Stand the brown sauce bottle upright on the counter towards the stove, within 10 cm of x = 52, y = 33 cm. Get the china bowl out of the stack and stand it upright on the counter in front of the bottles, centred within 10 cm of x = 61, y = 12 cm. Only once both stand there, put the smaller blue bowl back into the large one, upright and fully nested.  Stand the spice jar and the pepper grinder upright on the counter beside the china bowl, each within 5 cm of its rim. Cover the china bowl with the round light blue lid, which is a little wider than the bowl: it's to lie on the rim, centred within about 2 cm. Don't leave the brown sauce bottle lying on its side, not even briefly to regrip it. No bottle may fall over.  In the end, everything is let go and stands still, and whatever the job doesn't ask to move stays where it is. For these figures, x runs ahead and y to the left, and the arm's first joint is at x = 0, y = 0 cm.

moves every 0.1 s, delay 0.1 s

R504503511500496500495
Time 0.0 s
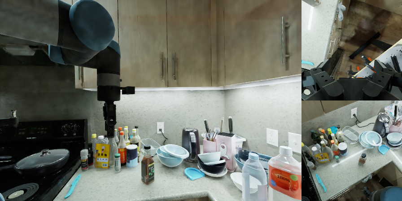C500 R462530355498600501541502409085

R509506523500492500495
R516512542500485500500
R521515553500482499500
R524517563500478499500
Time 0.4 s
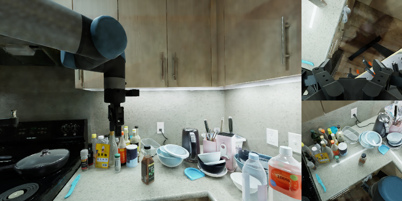C500 R466532365498600501552502415080

R525517564500478499500
R525517564499478500500
R525518564499478500500
R524518564499478500500
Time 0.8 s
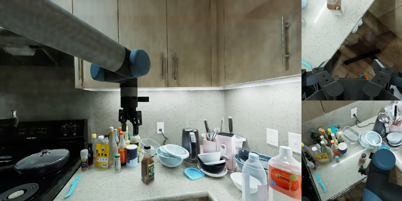C500 R475538388499600501573501432080

R524518565500477499500
R524521563500478499500
R524525563500478499500
R522533557500480500500
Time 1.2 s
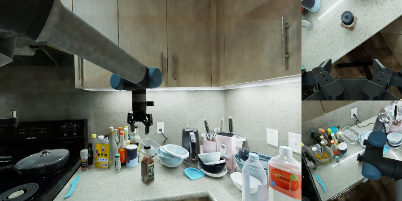C500 R484545411500600500589500455080

R520538554500481500500
R515536540500485500500
R511530530500489500500
R505517514499494500500
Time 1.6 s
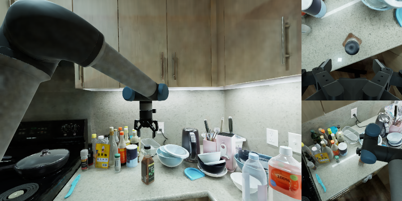C500 R491557429500600501597500476080

R502508506
hold
hold
hold
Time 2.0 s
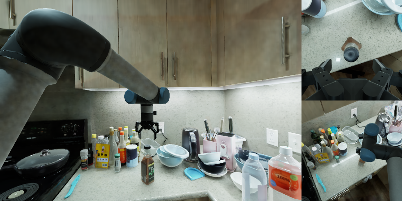C500 R492560431500600500598500479080

hold
R499510502
R499518504
R499524504
R499524502
R498524499
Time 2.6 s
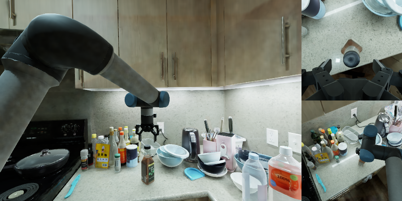C500 R492565433500600501598500479080

R498524498
R498518497499501500460
R498511497499501500460
R498505496499500501460
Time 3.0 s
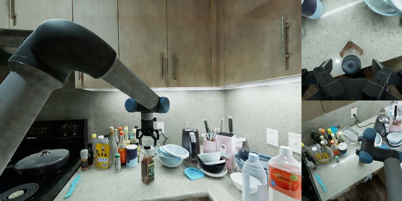C500 R492571434501600501598499479070

R497505496499500501460
R498505497499500501460
R499503498500500500463
R499503497500500500463
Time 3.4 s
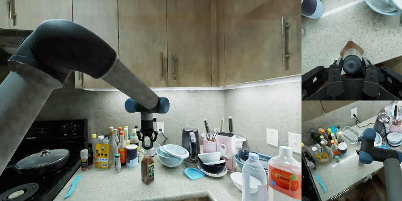C500 R492571433501600501598500479038

R499503497499500501463
R499504497
R499504497
R499504498
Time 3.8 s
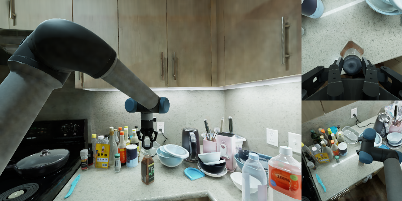C500 R492571433500600500598500479038

R499504498
R499504497
R495492496500499500490
R491480496
R469480491499492500490
R450487487499486500490
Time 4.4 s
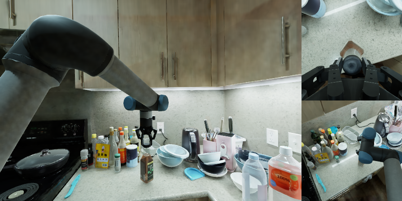C500 R489567432500600500598500481038

R433493483500480500490
R431495483501479500490
R429497482500479500490
R429497483500479500490
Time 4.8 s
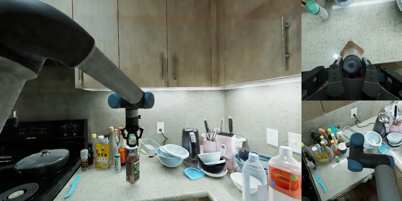C500 R467565427500600500600500505038

R429497482500480500490
R429497483501480500490
R429498482501480500490
R429497483501479500490
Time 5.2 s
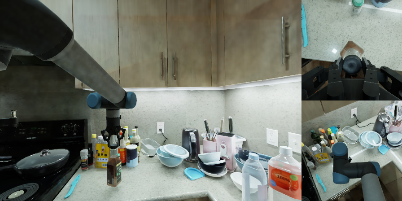C500 R441565421500600500595500530038

R429498482500479500490
R429497482500479500490
R435500483500481500490
R441501484501483500490
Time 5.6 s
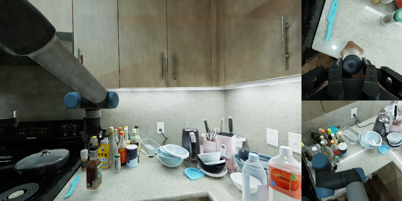C500 R415564415500600500584500554037

R464510490500490500490
R483517494500495500490
R498518498
R499514498
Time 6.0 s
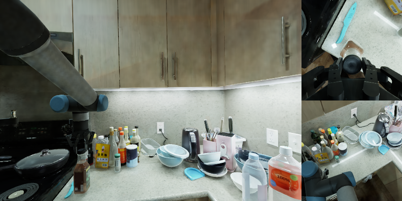C500 R403568412500600500577500564037

R500507498
R500504498
R500502498
R500501498
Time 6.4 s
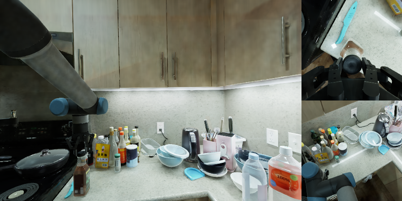C500 R403571412500600500577500564037

R500501498
hold
R500500499500500500533
R500500499500500500533
R500500500500500500533
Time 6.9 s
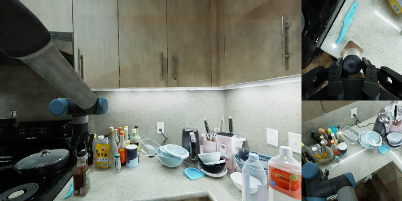C500 R403571412500600500577500564042

R500500500500500500524
R500500500500500500513
hold
hold
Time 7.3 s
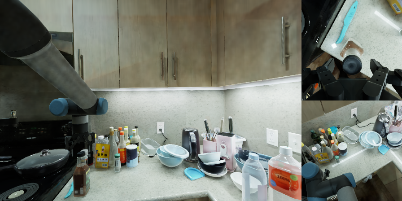C500 R403571412500600500577500564070

hold
R500485500
R500471500
R517459503506497499470
R534457506511494498470
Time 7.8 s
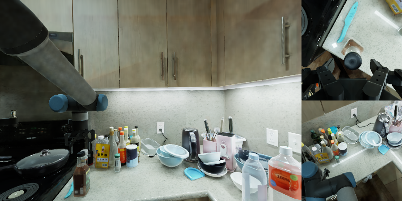C500 R403565411500600500576500564069

R558471508518490496473
R570488508520489495487
R578501508523488494500
R577501509523488494500
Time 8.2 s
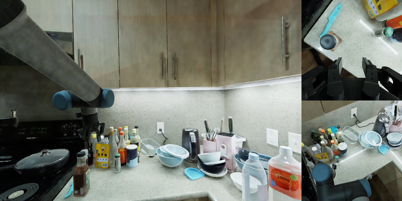C500 R424557414504598522568482571040

R577502508522487494500
R577503508522487494500
R576505508521488495500
R576508508520488495500
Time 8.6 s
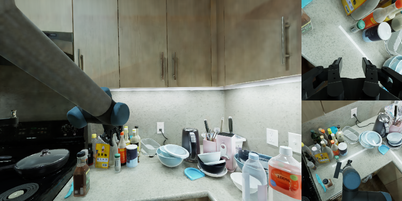C500 R452557417505587549554456572040

R575512508518489496500
R575515508518489496500
R574518509517490496500
R574521509517490496500
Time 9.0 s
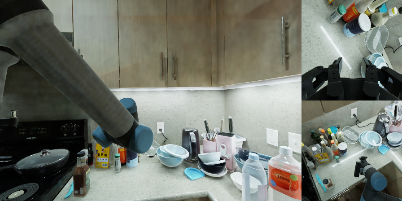C500 R479561420501572569541436566040

R573523510515491496500
R574524510515492497500
R574524511514492496500
R574524511515492496500
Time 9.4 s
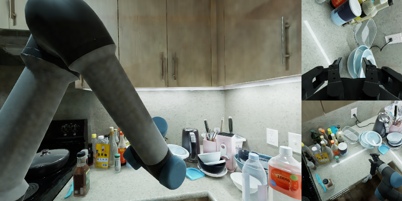C500 R505570423495558582531423556040

R574523512514492496500
R575523511514492496500
R575524511514492496500
R575525511515492496500
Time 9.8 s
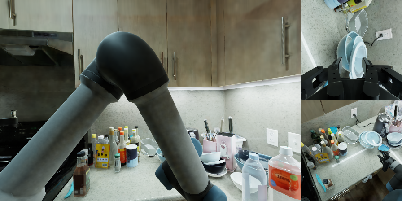C500 R531578427489543590521413544040

R564529522513493497500
R554534532511494497500
R530532537507496498500
R513526535504498499500
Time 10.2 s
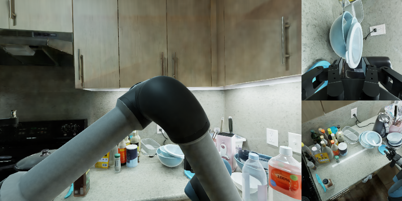C500 R552589436482529594515406532040

R500513521
R501506510
hold
hold
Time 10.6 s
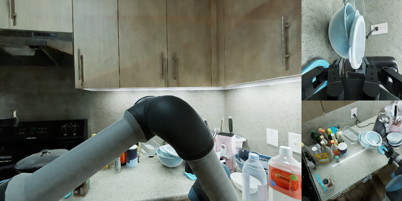C500 R553594442481527594514406530040

hold
R499503510
R497506519499500501500
R496507523
R497506520
R497506517
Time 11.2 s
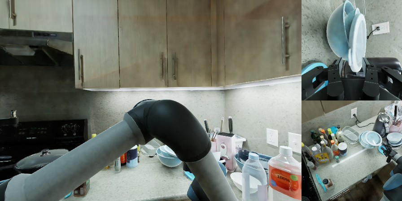C500 R552596448481528594515406531040

R497506517
R497505516
R498505516
R499503510500500500482
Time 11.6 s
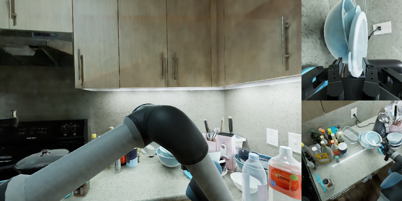C500 R551598454481528594515406531040

R500502505500500500482
R500500501500500500485
hold
hold
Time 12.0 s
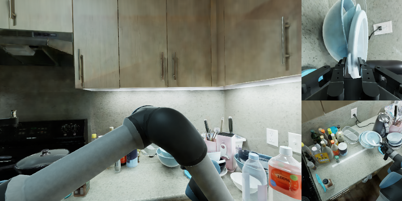C500 R551598456481528594515406531022

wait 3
R501494500500500500494
R503487500500500500494
R504479502500500500479
R504477502500500500483
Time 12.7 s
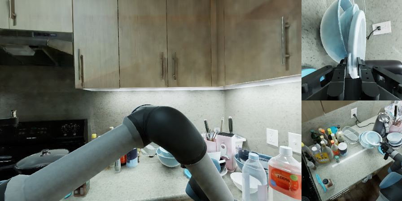C500 R551596456481528594515406531017

R505473503500500500484
R505471504500500500485
R505466504500500500486
R503462503501500499487
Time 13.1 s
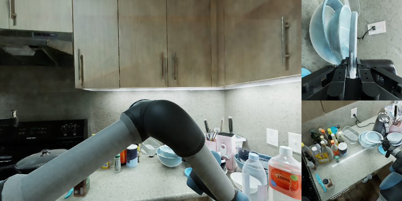C500 R553587457481528594516406531013

R502457502501500499487
R500456501501500499488
R499471500
R499487499
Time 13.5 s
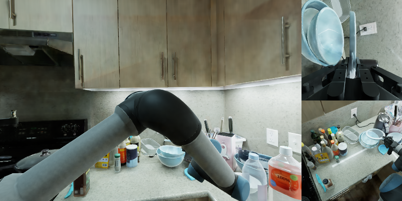C500 R554574458481527594515406530012

R499498499
R499498499
R499498499
R499498499
R499499499
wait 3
R494500486499499499490
R489501472499499497490
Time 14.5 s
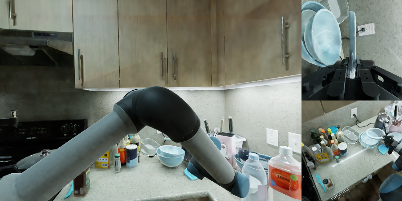C500 R553572458481527594515406530012

R481501450499497494490
R477501439499497492490
R473501429499496491490
R473501428499496491490
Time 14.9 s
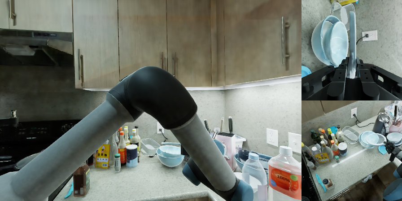C500 R546573440480530593507406532012

R476508428499496491490
R478515429499496492490
R487535438499498494490
R493549446500499496490
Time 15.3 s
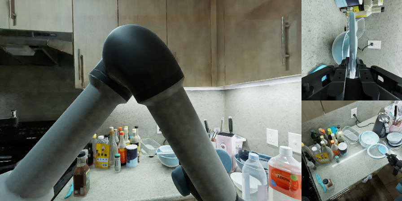C500 R537577414478534592495406534012

R501559459
R503559465
R503551480
R501545489
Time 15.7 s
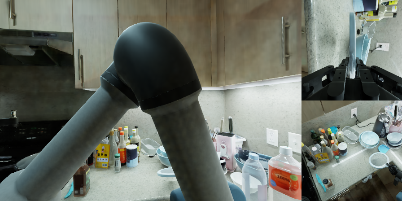C500 R537596399479534592492406533012

R500534497500500501514
R501527497500500501506
R503521496500500500506
R504521495
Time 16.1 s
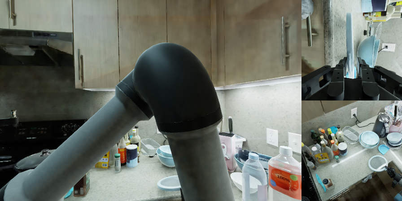C500 R536607397478534591493406533020

R505522495500500499506
R505523496500500500507
R505522497500500500513
R504521497500500500507
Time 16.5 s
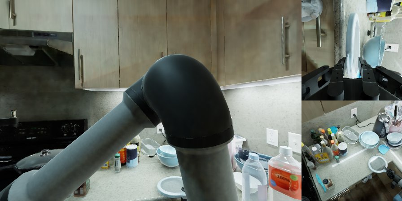C500 R537614396478534591493406533025

R504520498500500499506
R504519499
R504513500
R504507499
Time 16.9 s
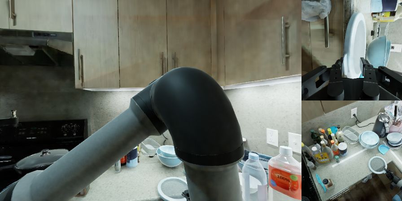C500 R537621395478534591493406533032

R504502499
R504502500
R503502500
R503502500
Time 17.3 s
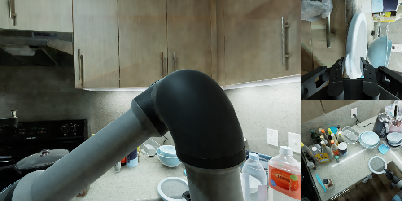C500 R537621395478534592493406533032

R502502500
hold
hold
hold
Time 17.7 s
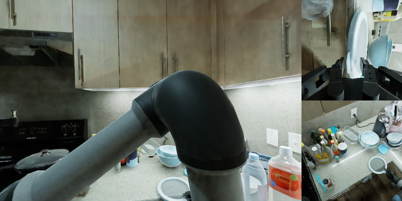C500 R538622395478534591492406533032

hold
R502496489
R505492479
R506483473498501500493
R505478475496502501493
R501464492490506502493
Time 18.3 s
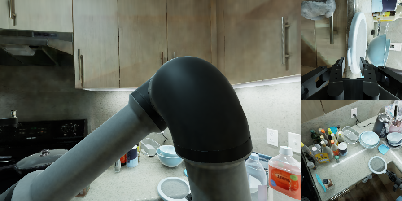C500 R540618389479535591493406535028

R498455507485509502500
R494445527479513503500
R492443534476514503500
R488449547475515504500
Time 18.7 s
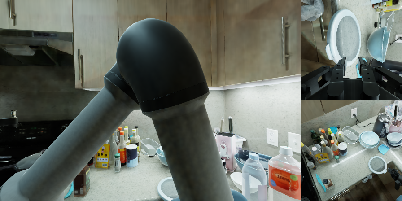C500 R541602392489553584500415553024

R485457553476514504500
R484468561477514503500
R484473564478513502500
R484477567479512502500
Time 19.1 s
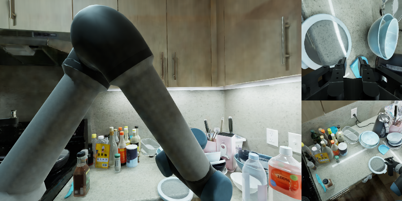C500 R536588411499576565516436575024

R484476568479512503500
R484477567479512503500
R484478567479512503500
R486491565482511502500
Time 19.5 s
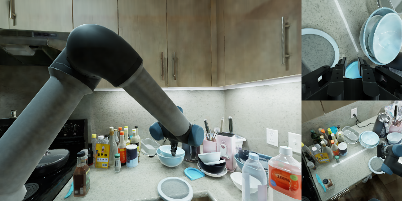C500 R531580436505591541531459586024

R487503565484509502500
R491519549491505501500
R495522536495502501500
R498517515
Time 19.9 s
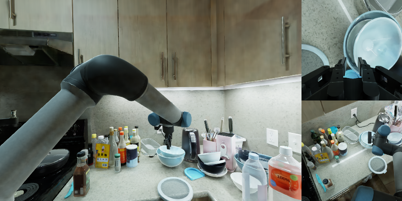C500 R527582457506597525540475588024

R498507507
R498500500
R498500500
R498500500
R498500500
R498500500
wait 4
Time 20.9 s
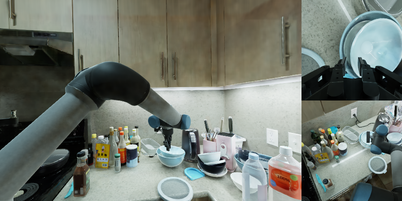C500 R527585460506597524540476588024

R499509502
R498517505
R499522506
R500521505
R502519505
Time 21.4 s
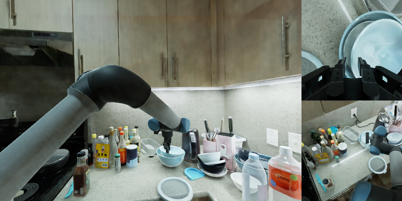C500 R526590461506597524540476588024

R502518506
R502512504500500500476
R502505503500500500476
R502500502500500499479
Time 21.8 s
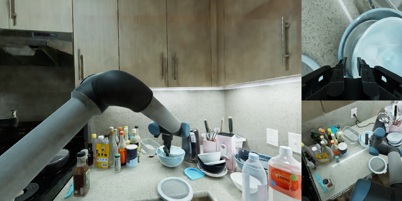C500 R526595462505597523540477588014

R502500502500500499494
R502500502500500500495
R502501501500500500495
R501500501500500500495
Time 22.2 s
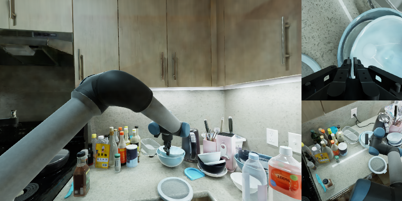C500 R526595462506597523540477588005

hold
hold
hold
R500491500
R500482500
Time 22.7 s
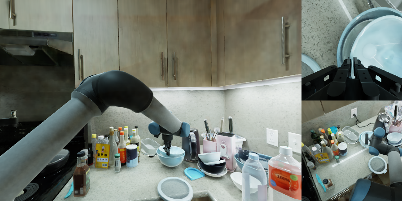C500 R527595462506597523540477588005

R500462501
R501448501
R501444502
R501450501
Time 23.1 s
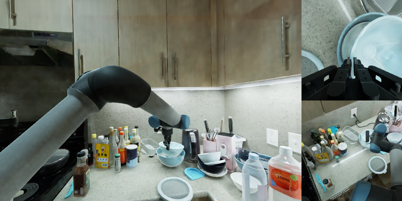C500 R526584462505597522540478589005

R501468501
R501482501
R501492501
R501493501
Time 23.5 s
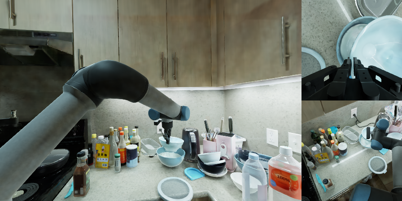C500 R526575462505597522540477589005

R501493501
R501493501
R501495501
R500497500
R500498500
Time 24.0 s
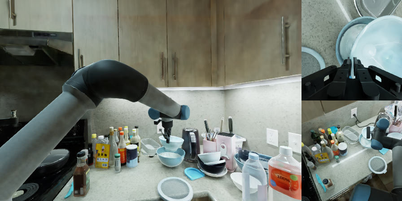C500 R527574462506597523540477589005

hold
hold
hold
R489501492
R478501483
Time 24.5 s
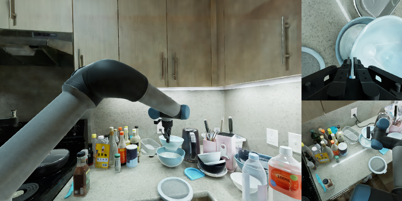C500 R526573462506597523540476588005

R459501469
R448503461
R439504454
R438504454
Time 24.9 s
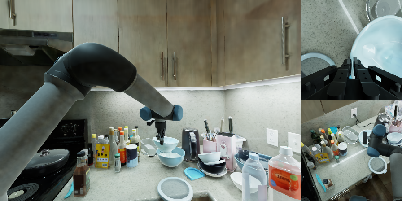C500 R512573451506597524540476588005

R437504453
R437504453500500501495
R444520457
R450536462
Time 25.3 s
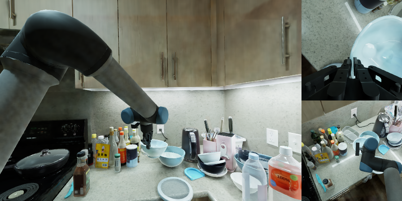C500 R490574435506597524540476588005

R468555475
R481561485
R493555493
R495544495
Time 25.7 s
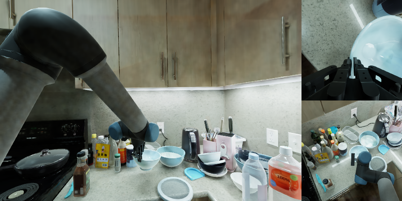C500 R480591428506597525540475588005

R497529496
R497522496
R497514495
R497510495
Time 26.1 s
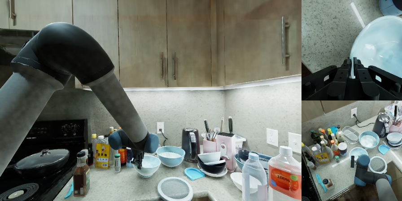C500 R480599428506597525540475588005

R497508495
R497507495
R497507495
R498505497
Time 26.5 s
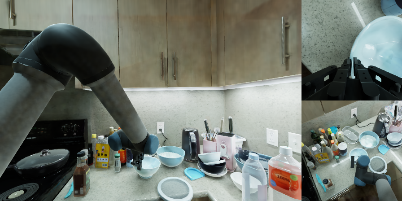C500 R480600427506597524540475588005

R498503498
R499502499
hold
hold
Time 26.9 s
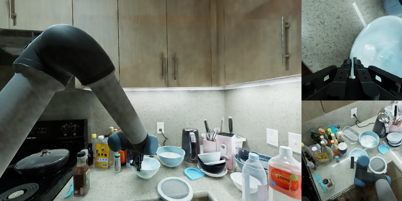C500 R479601427505597524540476588005

hold
R500499500500500500523
R500499500500500500523
R500499500500500500522
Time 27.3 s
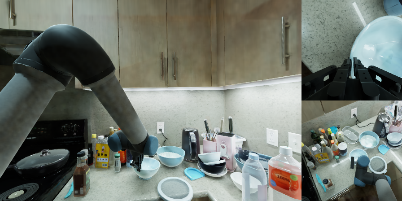C500 R479601426505597524540476588012

R500499500500500500511
hold
hold
R500486497
R499473494
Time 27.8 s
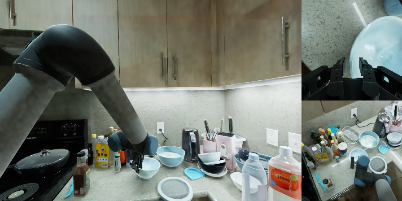C500 R479601426505597524540476588028

R509464503501502499472
R519465514502503498472
R537476534504505497475
R547485546505507496490
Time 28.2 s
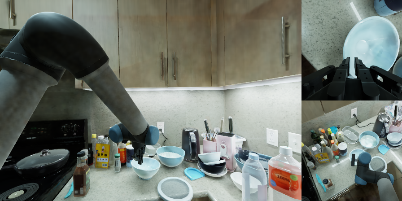C500 R483590429507597525542475587006

R554494556505508495500
R555496556505508495500
R555500556504506496500
R555503555504506497499
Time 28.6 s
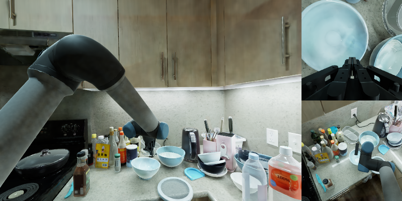C500 R500588447515594529548467581001

R554505556503506497499
R555506555504506497499
R554507554503505497499
R553508553503505497499
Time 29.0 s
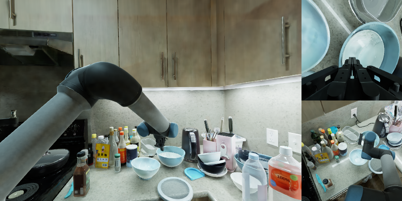C500 R519589467520593532552462576001

R544506544502505497499
R536505534502504498499
R520503517
R510501508
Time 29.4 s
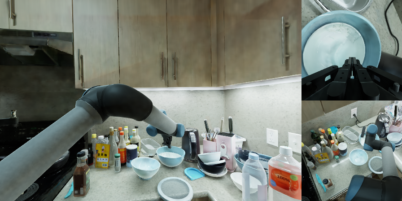C500 R533591482525591533555459573001

R503500500
R503500500
R502500500
hold
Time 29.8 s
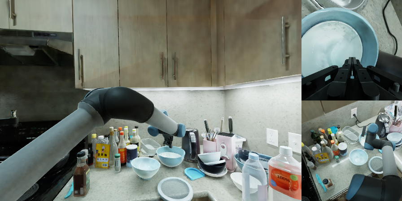C500 R535592483525591533555458572001

hold
R504511505
R507521509
R511534513
R512539514
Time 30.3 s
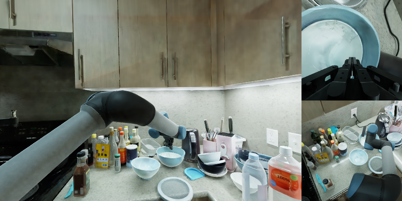C500 R536597485525591533555458572001

R512538515
R511532515
R511518514
R511509514
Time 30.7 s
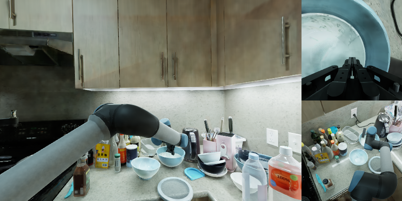C500 R540609490525591533555458572001

R509501511
R506501509
R505500506
R505500507
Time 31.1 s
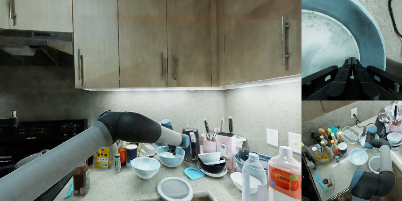C500 R543610494525591533555458572001

R505500507
R505501507
R503501504
R501501502
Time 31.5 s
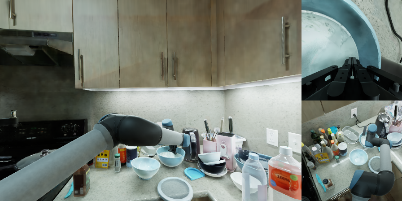C500 R545610496525591534555458572001

hold
hold
R494496492
R488492484
R479479472
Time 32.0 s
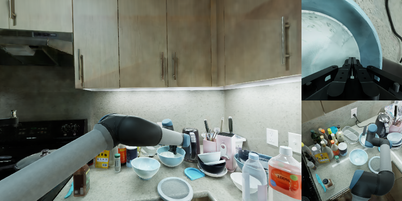C500 R544610495525591533555458572001

R474469467
R469462461495500504522
R468462460490501508522
R473472468481501515520
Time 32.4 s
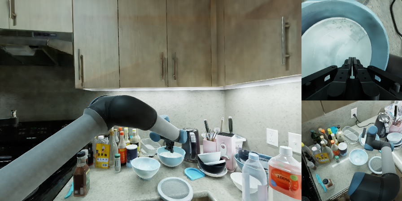C500 R536600483522593530556463574009

R479484476475502519508
R484492485473501521500
R485496486475502519500
R484501484483501514500
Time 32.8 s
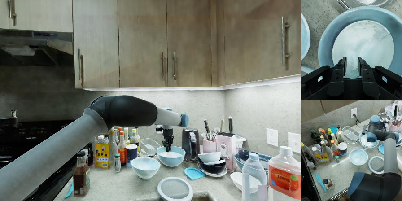C500 R528594474500600500562500578023

R484503481489501509500
R488503487495500504500
R495499495
R499498500
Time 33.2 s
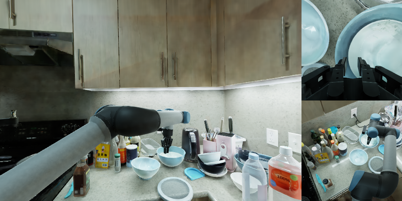C500 R524595469489598486562517576023

hold
hold
R498509499
R498519498
R497523497
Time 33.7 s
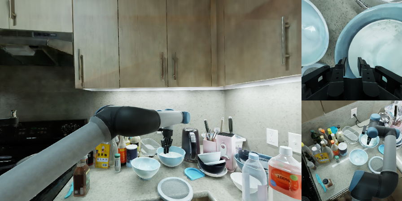C500 R524597469489598486562517576023

R497518497
R497515498
R498513499
R499512499
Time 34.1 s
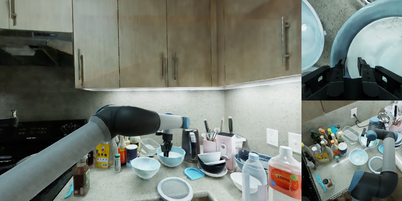C500 R523604468489599487562517576023

R498513499
R497511498500500501492
R497508496500500501492
R497505496499500501493
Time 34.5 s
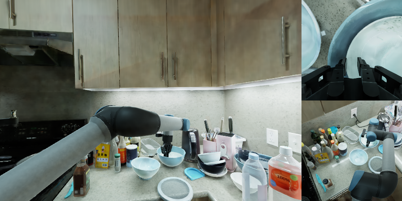C500 R523607468489599487562517576018

R499502498
hold
hold
hold
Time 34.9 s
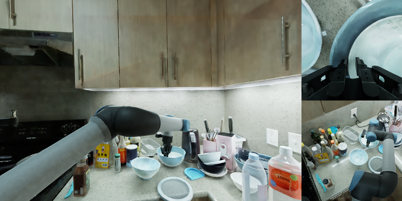C500 R523607468489598486562518576015

R499498499502500498491
R498495498504500496491
R498490498507500494487
R498487498508500494489
R498482498510500492490
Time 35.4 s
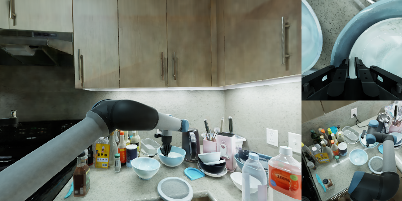C500 R522606467493599492563510577010

R499478499512500491491
R499472500514500488493
R499468501516500487494
R499459500514500488500
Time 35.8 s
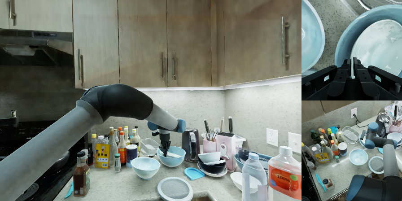C500 R522598467506600508563490577005

R500452500512500490500
R500452501508500493500
R499457500506500495496
R499474500503500498496
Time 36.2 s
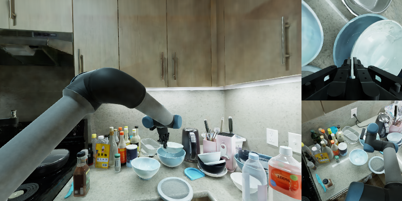C500 R522583467517596521561473574005

R499487500
R499496500
R499497500
R499497500
R499497501
R499497500
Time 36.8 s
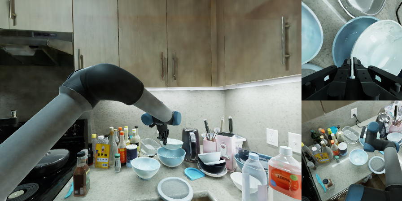C500 R522579467518596523561471574005

R499498500
hold
hold
hold
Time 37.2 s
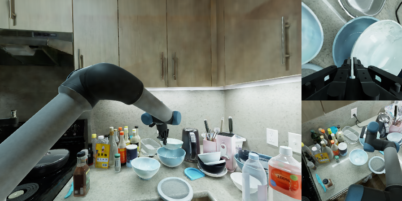C500 R522579467518596523561471574005

R491499491500498500496
R481498482500496500496
R464497467500494500496
R454497459500492499496
R445498452500492499496
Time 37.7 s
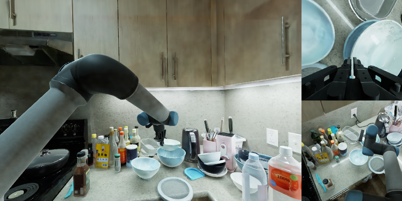C500 R514578459517596524557471577005

R444498453501491499496
R443501454501492500496
R442503454500492500496
R442504455500493500496
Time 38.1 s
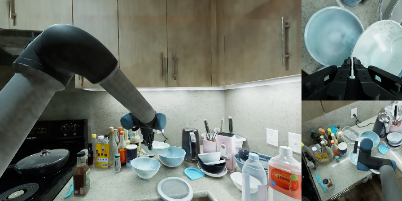C500 R493578442516595526548470582004

R442503454500493500496
R442503454500493500496
R442503454500492500496
R442504455500492499496
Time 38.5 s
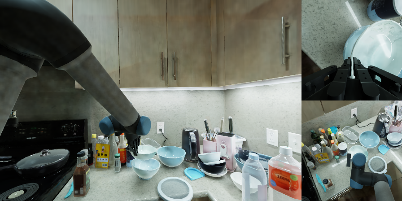C500 R472579425513595527541470586004

R442504455500492499496
R442506454500493499496
R443508454500493500496
R456529464500495500496
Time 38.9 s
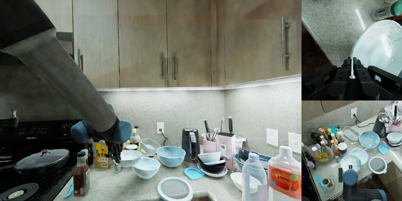C500 R451580408512595529532469590004

R469549475500496500496
R486563489
R494562494
R500550499
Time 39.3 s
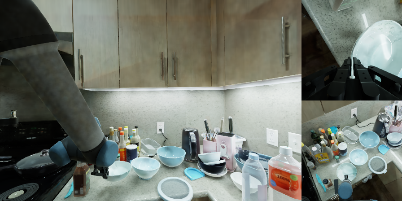C500 R441596400510595530528468591004

R500540498
R500525498
R500519497
R500510498
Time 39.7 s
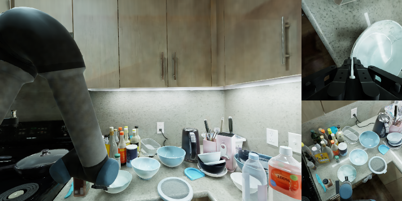C500 R441609400510595530528468591004

R500506498
R500503498
R500503498
R500503498
R500503498
R500502499
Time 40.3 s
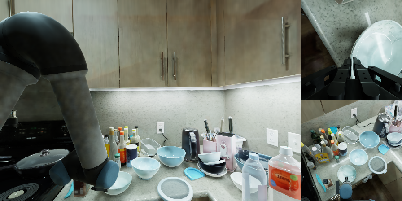C500 R441610400510595530528468591004

hold
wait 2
R500500500500500500524
R500500500500500500524
R500500500500500500523
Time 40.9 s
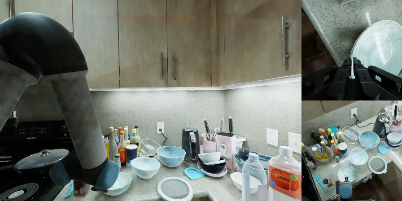C500 R441611400510595529528469591011

R500500500500500500511
hold
hold
R499489496
R498477493
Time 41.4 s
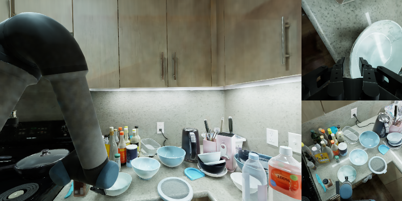C500 R441611400510595529528469591028

R506464497500501501500
R515459504499502501500
R533460520499504502500
R544463532499504503500
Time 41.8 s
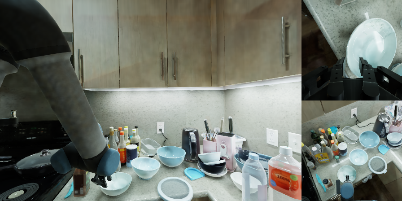C500 R444599399510596528530471591028

R553471541499505503500
R554475542499505503500
R555487542499505502500
R555495541499504503500
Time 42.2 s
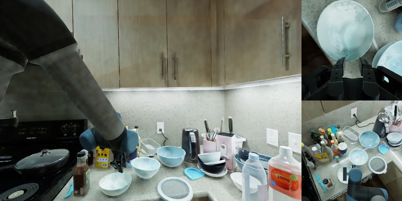C500 R462590412508597525536474589028

R545503534499503502500
R535504528
R517503515
R508500508
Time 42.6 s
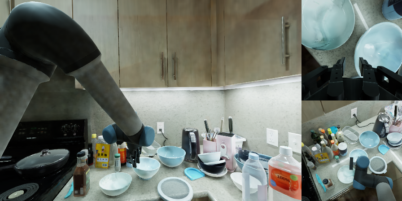C500 R477591423506597523540476588028

R501497503
R501497503
R501497503
R501498502
R501499502
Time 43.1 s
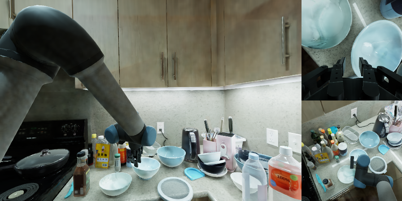C500 R478591424506597523540476588028

hold
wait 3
R501509502
R502519504
R502523505500501501500
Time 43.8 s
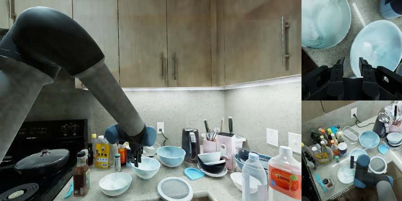C500 R478593424506597524540476588028

R502521504
R501518504
R501519504
R501512503500500500472
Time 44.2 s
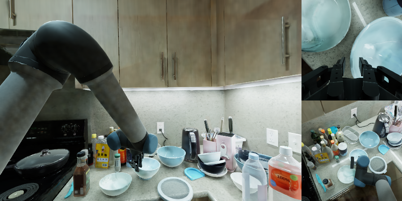C500 R479600426506597524541476588028

R500505501500500500472
R499500500500500500475
R499500500500500500489
R499500500500500500495
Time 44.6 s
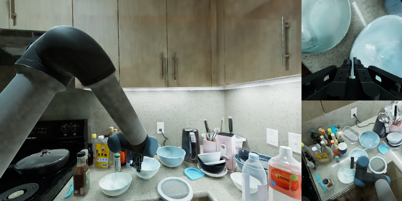C500 R479602426506597524541476588005

R499500500500500500495
R499500500500500500495
hold
R500491500
R500483500
R500468500
R500459501
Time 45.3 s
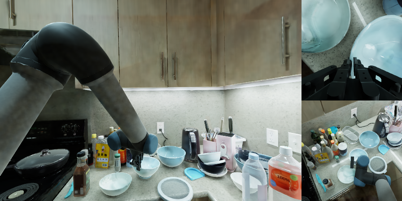C500 R479599426505597523541477588005

R501446501
R501441501
R501447501
R501456501
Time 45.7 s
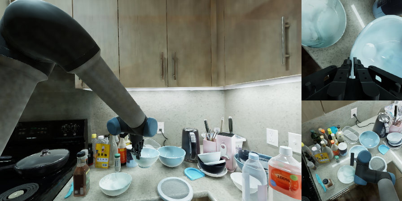C500 R479581426505597523541477588005

R501476501
R501488501
R500497501
R500498500
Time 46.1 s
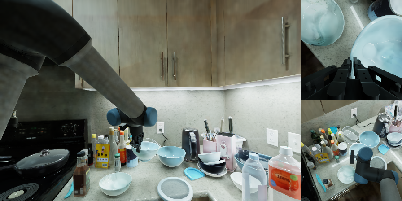C500 R479573426506597523541476588005

R500498500
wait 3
R512499509
R524499517
R544500532
R554502539
R563503546
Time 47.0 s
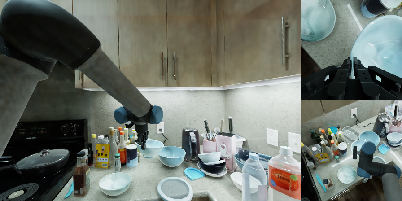C500 R489572434506597524541476588005

R563503546
R563503546
R563504546
R555513539
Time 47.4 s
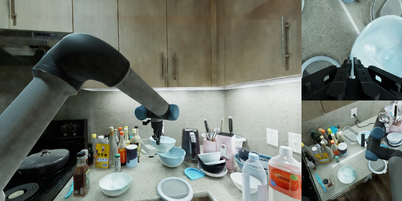C500 R512571451506597524541476588005

R547522534
R526537518
R511546507
R500549498
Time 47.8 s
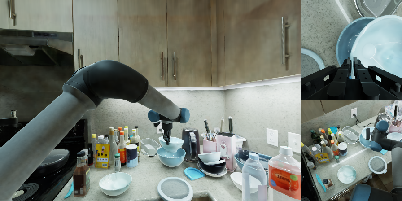C500 R526579462506597524541475588005

R500548498
R499539498
R499532497
R498524496
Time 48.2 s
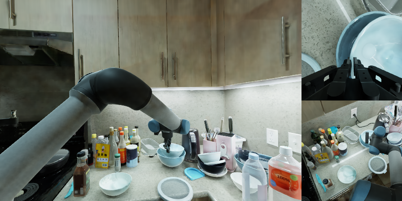C500 R527592463507597525541475588005

R498522496
R497517496
R498513496
R497510496
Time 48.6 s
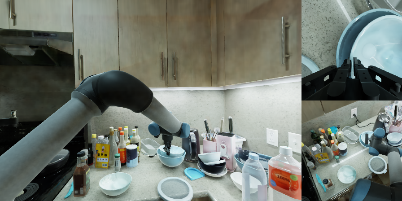C500 R527595463507597525541475588005

R498510496
R497510496
R498506498
R499503499
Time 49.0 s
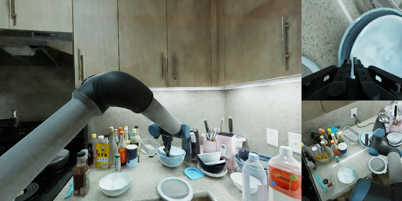C500 R526597462506597524541476588005

hold
hold
hold
R500500501501500500514
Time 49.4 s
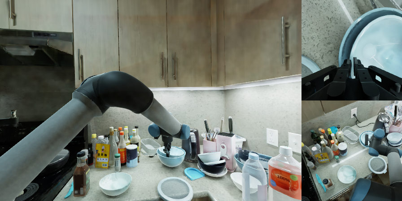C500 R526598462506597524541476588005

R501500503501500500513
R501500502500500500513
hold
hold
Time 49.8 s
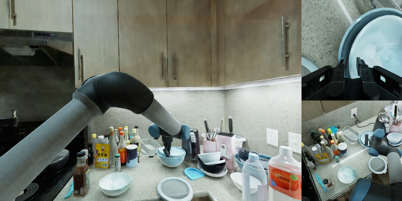C500 R526598462505597524541476588018

R501498502
R501498502
R501498501
R501499501
hold
R500487498
R499475494
R501468483504498499522
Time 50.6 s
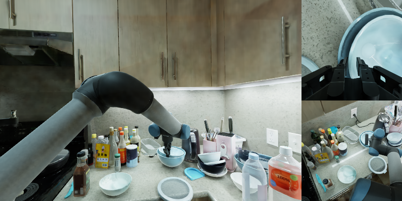C500 R526596462506597524541476588018

R503472473507497499522
R509484453514492498520
R513494439518489498507
R516502427523486497500
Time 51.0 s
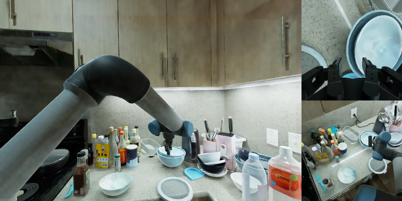C500 R528588451505593535535465587040

R517501426523487497500
R517502424524486496500
R517501424524486496500
R515509426525485496500
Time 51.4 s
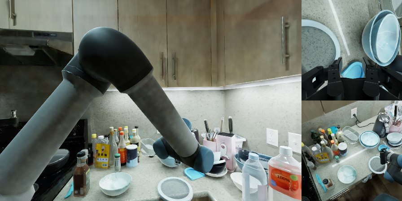C500 R535589424501579561518440578040

R514514427525486497500
R510529432525485497500
R508538436526485497500
R505548446524486497500
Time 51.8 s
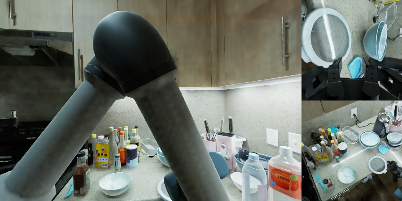C500 R541596399490556582502417556040

R503550453522488497500
R500548472514492498500
R500541486508496499500
R500524498
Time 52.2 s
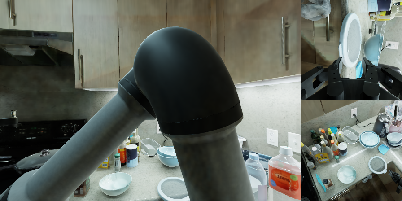C500 R542613385479536591493407535040

R501510498
hold
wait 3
R499503508
R497506515
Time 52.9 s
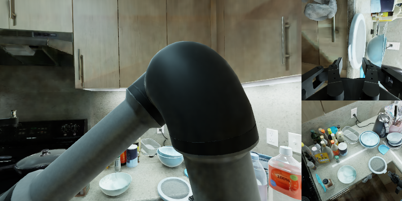C500 R542618384479534591493406534040

R496508519
R496506517
R496506516
R496505515
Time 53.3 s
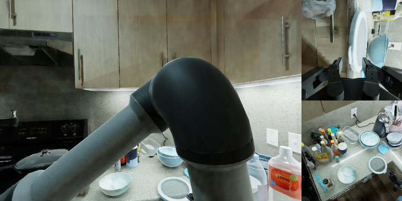C500 R541620390479534591493406534040

R496505515
R496505515
R497503510501500500482
R498501504501500500482
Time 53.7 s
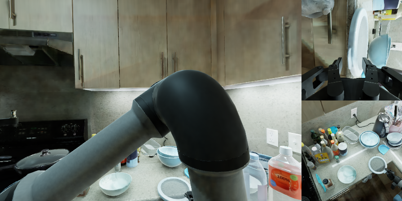C500 R540622395479534592493406534039

R499499500500500500485
hold
hold
hold
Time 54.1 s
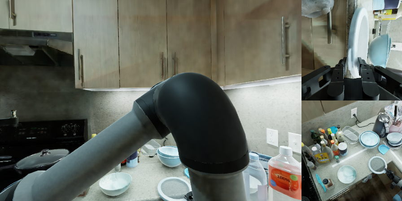C500 R539622395479534592493406533022

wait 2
R499493501500500500494
R499487501500500500494
R498481502500500500479
R497480503500499501483
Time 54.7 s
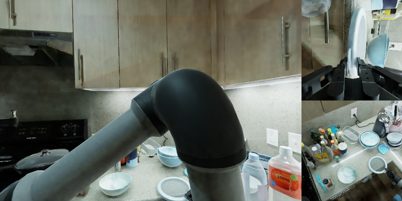C500 R540619396479534592492406533017

R497477505500499501484
R497476505500500500485
R497473505
R497471504
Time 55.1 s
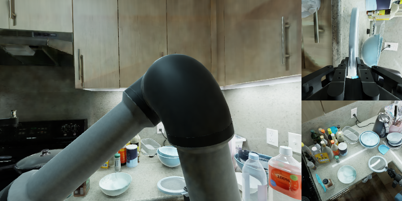C500 R539611397479534592492406533014

R498462503
R498455501
R497454500
R497459500
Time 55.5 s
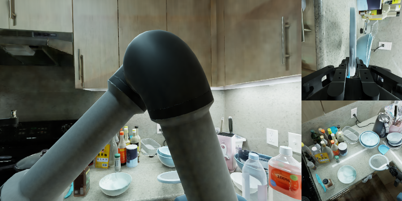C500 R539597398479534592492406533012

R498477500
R498491500
R498501500
R498501500
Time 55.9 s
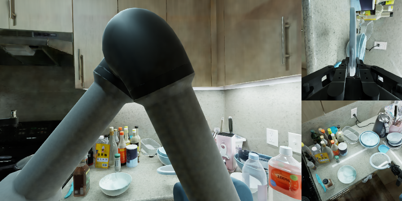C500 R539589398479534592492406533012

R498501500
R498501500
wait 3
R485500504500495501490
R471500509500491502490
R448499517500483503490
R435499522499479503490
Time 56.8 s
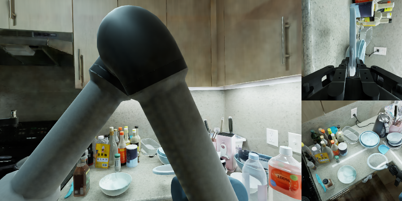C500 R532589400471534590492406533012

R426498525499476503490
R427497525500476503490
R427496524500477503490
R427496524500477502490
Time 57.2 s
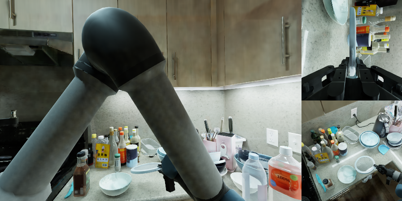C500 R505589408445532577488406531012

R427500518500483501490
R428504512501488500490
R434509504501496500490
R441511501
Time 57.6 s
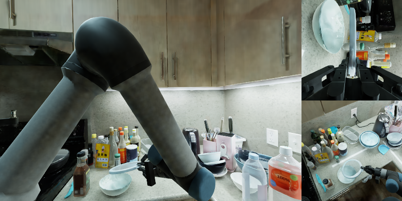C500 R477590414430531564484405528012

R464518499
R482524498
R498525498
R499521497
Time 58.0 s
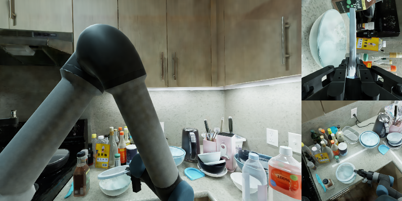C500 R465597414430531564484405528012

R503514495501500501490
R506510493502500502490
R509507492502500503490
R512506493503501503490
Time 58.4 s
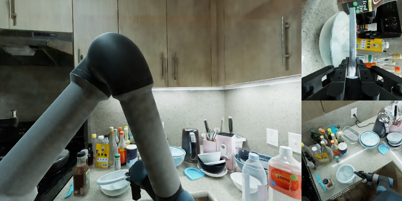C500 R465602411429529564485405527012

R510508495504501503490
R508510497505501504490
R506507500504501503490
R506503501
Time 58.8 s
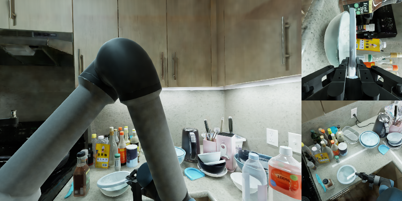C500 R466605409428522566490403522012

R505500502
R505500501
R505500501
R503500501
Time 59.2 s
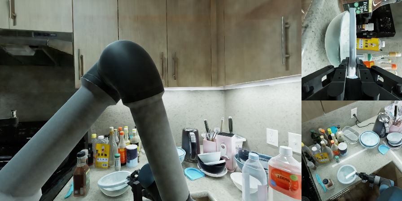C500 R467605409428521566491403521012

R502500501
hold
hold
R501500500500500500514
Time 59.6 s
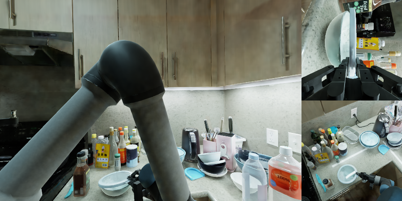C500 R468605409428521567491403521012

R502500499500500500508
R503499497500500500508
R505499496
R506498494
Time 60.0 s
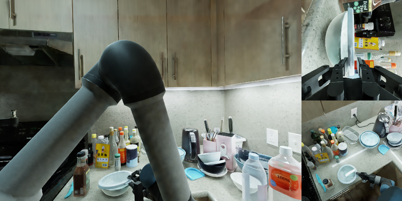C500 R468605409429521567491403521020

R508497493
R510496490500499499510
R513495489500499499510
R517493485500500499509
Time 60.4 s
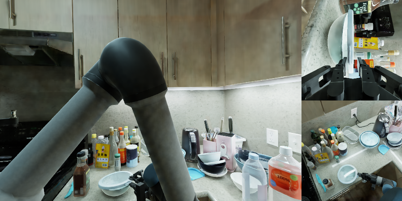C500 R471605406428521566491403521026

R520492483
R514494488
R506497495
hold
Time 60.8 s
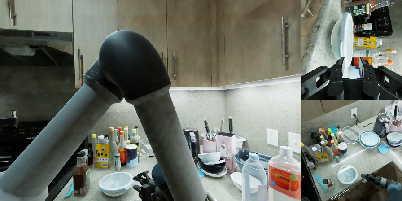C500 R477603401429521567491403522030

hold
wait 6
R500485500
R499471500
R493456508499496491540
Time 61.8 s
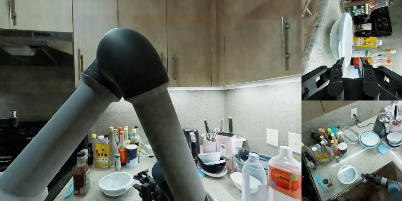C500 R477600401429522567491403521030

R487453515498492482540
R479463524498487472540
R477478526497486469531
R474492529497485467519
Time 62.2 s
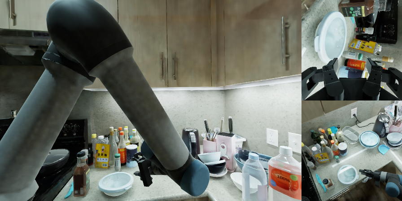C500 R473585407430540558464409520062

R475495528497486467507
R475497530498486467500
R477497532498486466500
R475497537498486466500
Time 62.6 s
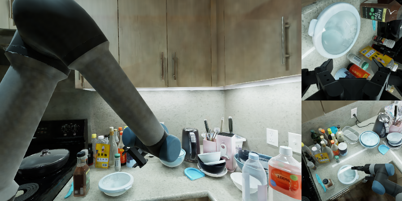C500 R464583418444570545427433513075

R473498541497486466500
R468499549498486468500
R465502555498486468500
R462507560498488474500
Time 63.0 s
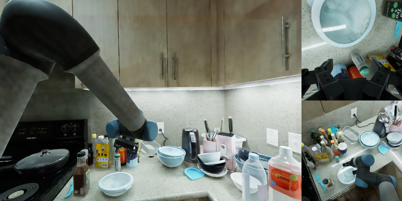C500 R454583433472589535405470499075

R461510562498491477500
R467511552498494485500
R473509542499495488500
R486506522499497494500
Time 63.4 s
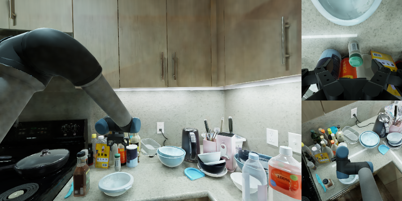C500 R441585454493595531401496488075

R493505510
R499503501
R499503501
R499503501
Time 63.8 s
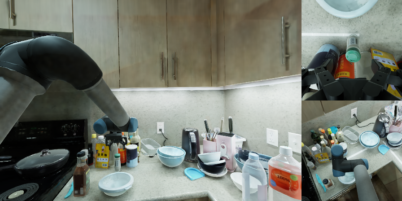C500 R439586457496595530401500486075

R499503501
hold
hold
hold
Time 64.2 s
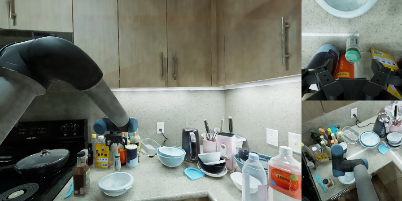C500 R439586458496595530401500486075

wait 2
R499509501
R498518503
R498523505
R498523505
R499520506
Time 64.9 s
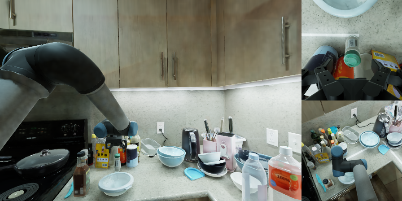C500 R438592459496595530401500486075

R499519506
R500511504501500500460
R500505501501500500460
R501500500500500500460
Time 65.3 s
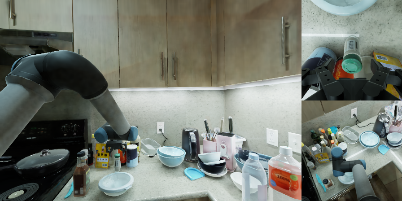C500 R438598461496595530401500486065

R501501498500500500460
R501501498500500500460
R500501498500500500464
R500501498499500500464
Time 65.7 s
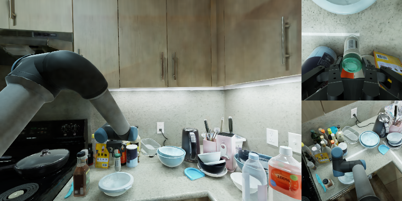C500 R438598461496595531401500486037

R500501498499500500464
hold
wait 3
R503488494
R506476489
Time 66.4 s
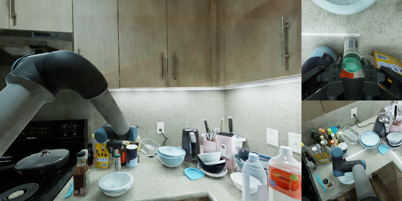C500 R438597461496595531401500486037

R520477478
R531489471
R527507473
R513518481
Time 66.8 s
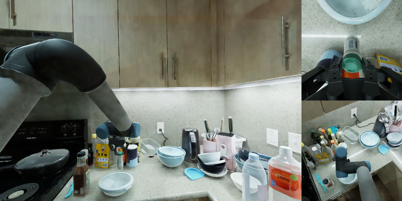C500 R445592454496595530401500486037

R502520490
R501516494
R500508496
R500506496
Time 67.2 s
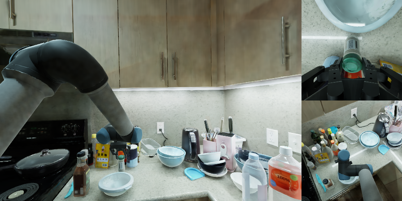C500 R447597451496595531401501486037

R500503496
R500503497
R500502497
R500502497
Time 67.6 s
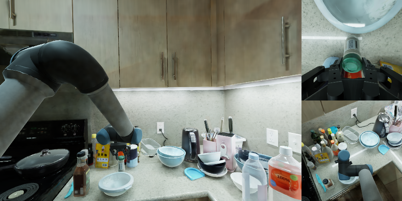C500 R447597451496595531401501486037

R500501498
hold
hold
R500500499500500500534
R500500499500500500534
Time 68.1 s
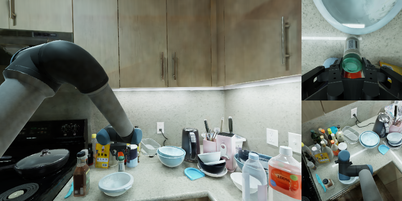C500 R447598451496595530401500486037

R500500499500500500534
R500500500500500500525
R500499500500500500513
hold
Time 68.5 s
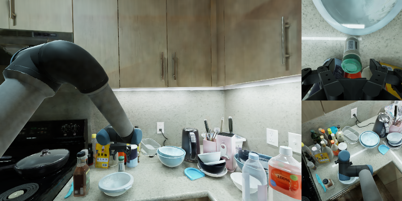C500 R447598450496595530401500486069

hold
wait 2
R501486496
R502473492
R484459492500500500505
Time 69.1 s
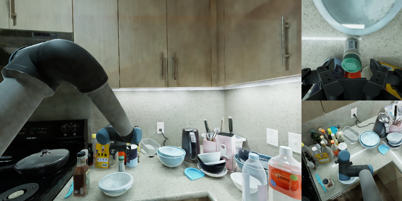C500 R447595450496595530401500486070

R466456495500500500505
R443465504500500500505
R434474511
R427483517
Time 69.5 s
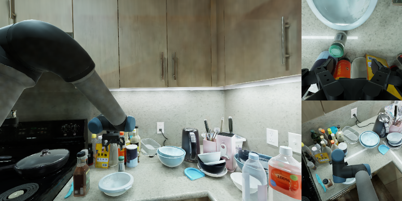C500 R434582448496595530401500486075

R426486518
R426492519
R425497519
R426503519
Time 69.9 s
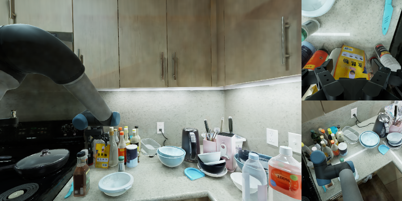C500 R407578454496595530401500486075

R427507519
R440508516
R452507513
R475503508
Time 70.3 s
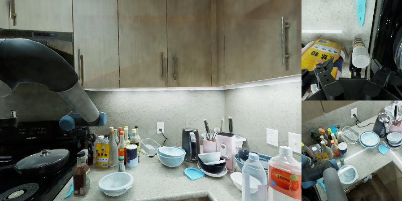C500 R383580459496595530401500486075

R488501506
R499500503
R499499503
R499499503
R499500503
R499500502
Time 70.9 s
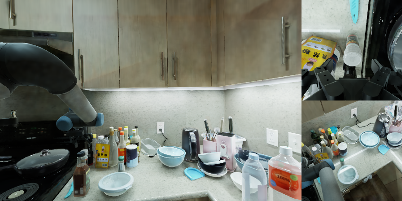C500 R379581460496595530401500486075

hold
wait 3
R499510504
R499521507
R499527508
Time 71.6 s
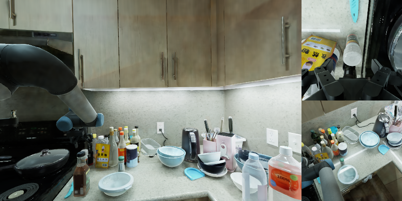C500 R379583461496595530401500486075

R499525508
R499522507
R499521507
R499513504500500500460
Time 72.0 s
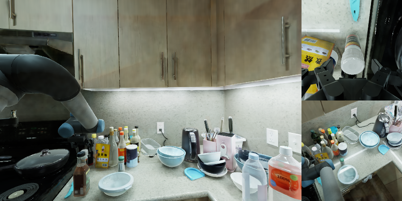C500 R378592464496595530401500486075

R499506502500500500460
R499500501500500500460
R500500500500500500460
R500500500500500500460
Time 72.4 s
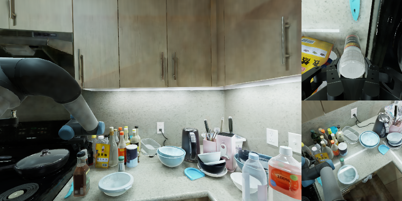C500 R378594465496595530401500486045

R500500500500500500460
R500500499500500500460
hold
R503488495
R506477490
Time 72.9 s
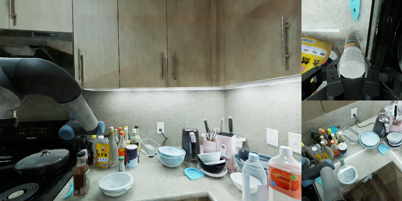C500 R378594465496595530401500486045

R527476480500496500490
R546484473500492501490
R563494467500489501490
R565496466500489500490
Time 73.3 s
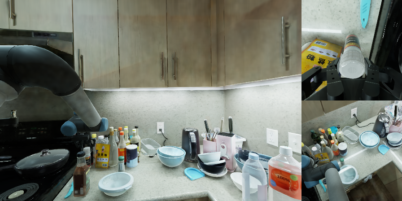C500 R389587458494595530402500480045

R567499465500489500490
R567498465500489500490
R560501468500491501490
R552503472500492500490
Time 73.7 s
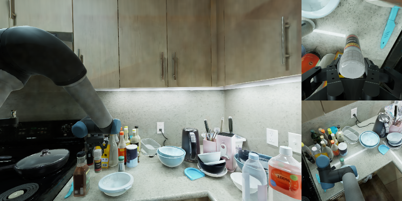C500 R413587446490595528406500467045

R533512481500495500490
R519518487
R506519493
R503515495
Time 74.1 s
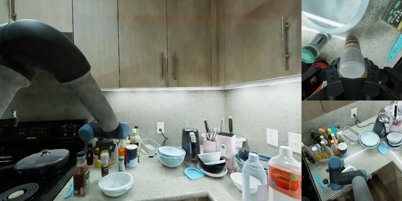C500 R424591440489595528408500461045

R501509497
R500505497
R500503497
R500503497
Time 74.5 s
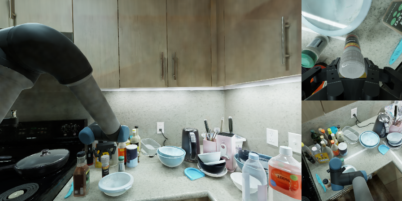C500 R425593440489595528408500461045

R500502498
hold
R500500499500500500525
R500500499500500500525
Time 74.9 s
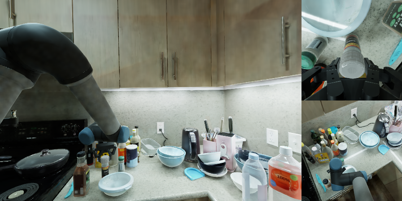C500 R425594439488595528408500461045

R500500499500500500525
R500500500500500500517
R500499500500500500506
hold
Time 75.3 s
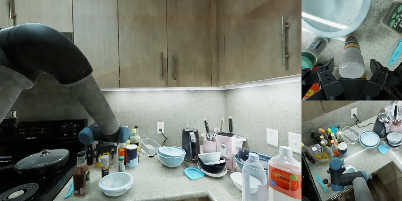C500 R424594439488595528408500461070

hold
R502489497
R503479494
R505461490
R505450488
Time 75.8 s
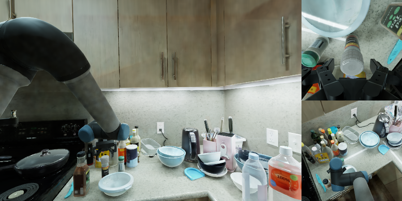C500 R425589438488595528408500461070

R505441488
R504440490
R504449495
R503459498
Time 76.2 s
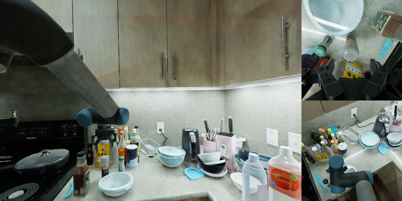C500 R427571433488596527408499461070

R502477502
R501487503
R501494504
R501494504
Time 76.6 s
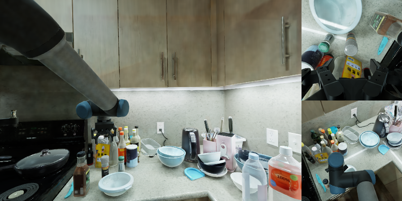C500 R427564432488596527408499461070

R501494504
R501494504
R501496503
R501498501
hold
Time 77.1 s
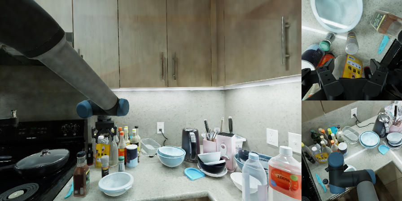C500 R427563433488595528408500461070

hold
hold
hold
hold
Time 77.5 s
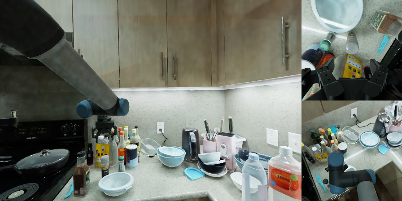C500 R427563433488595528408500461070

hold
hold
hold
hold
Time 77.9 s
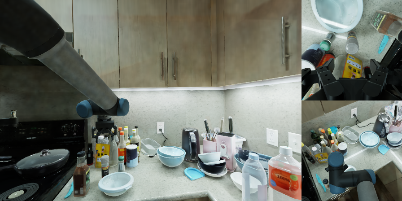C500 R427563433488595528408500461070

hold
hold
hold
hold
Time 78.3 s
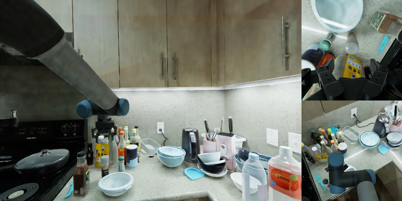C500 R427563433488595528408500461070

done
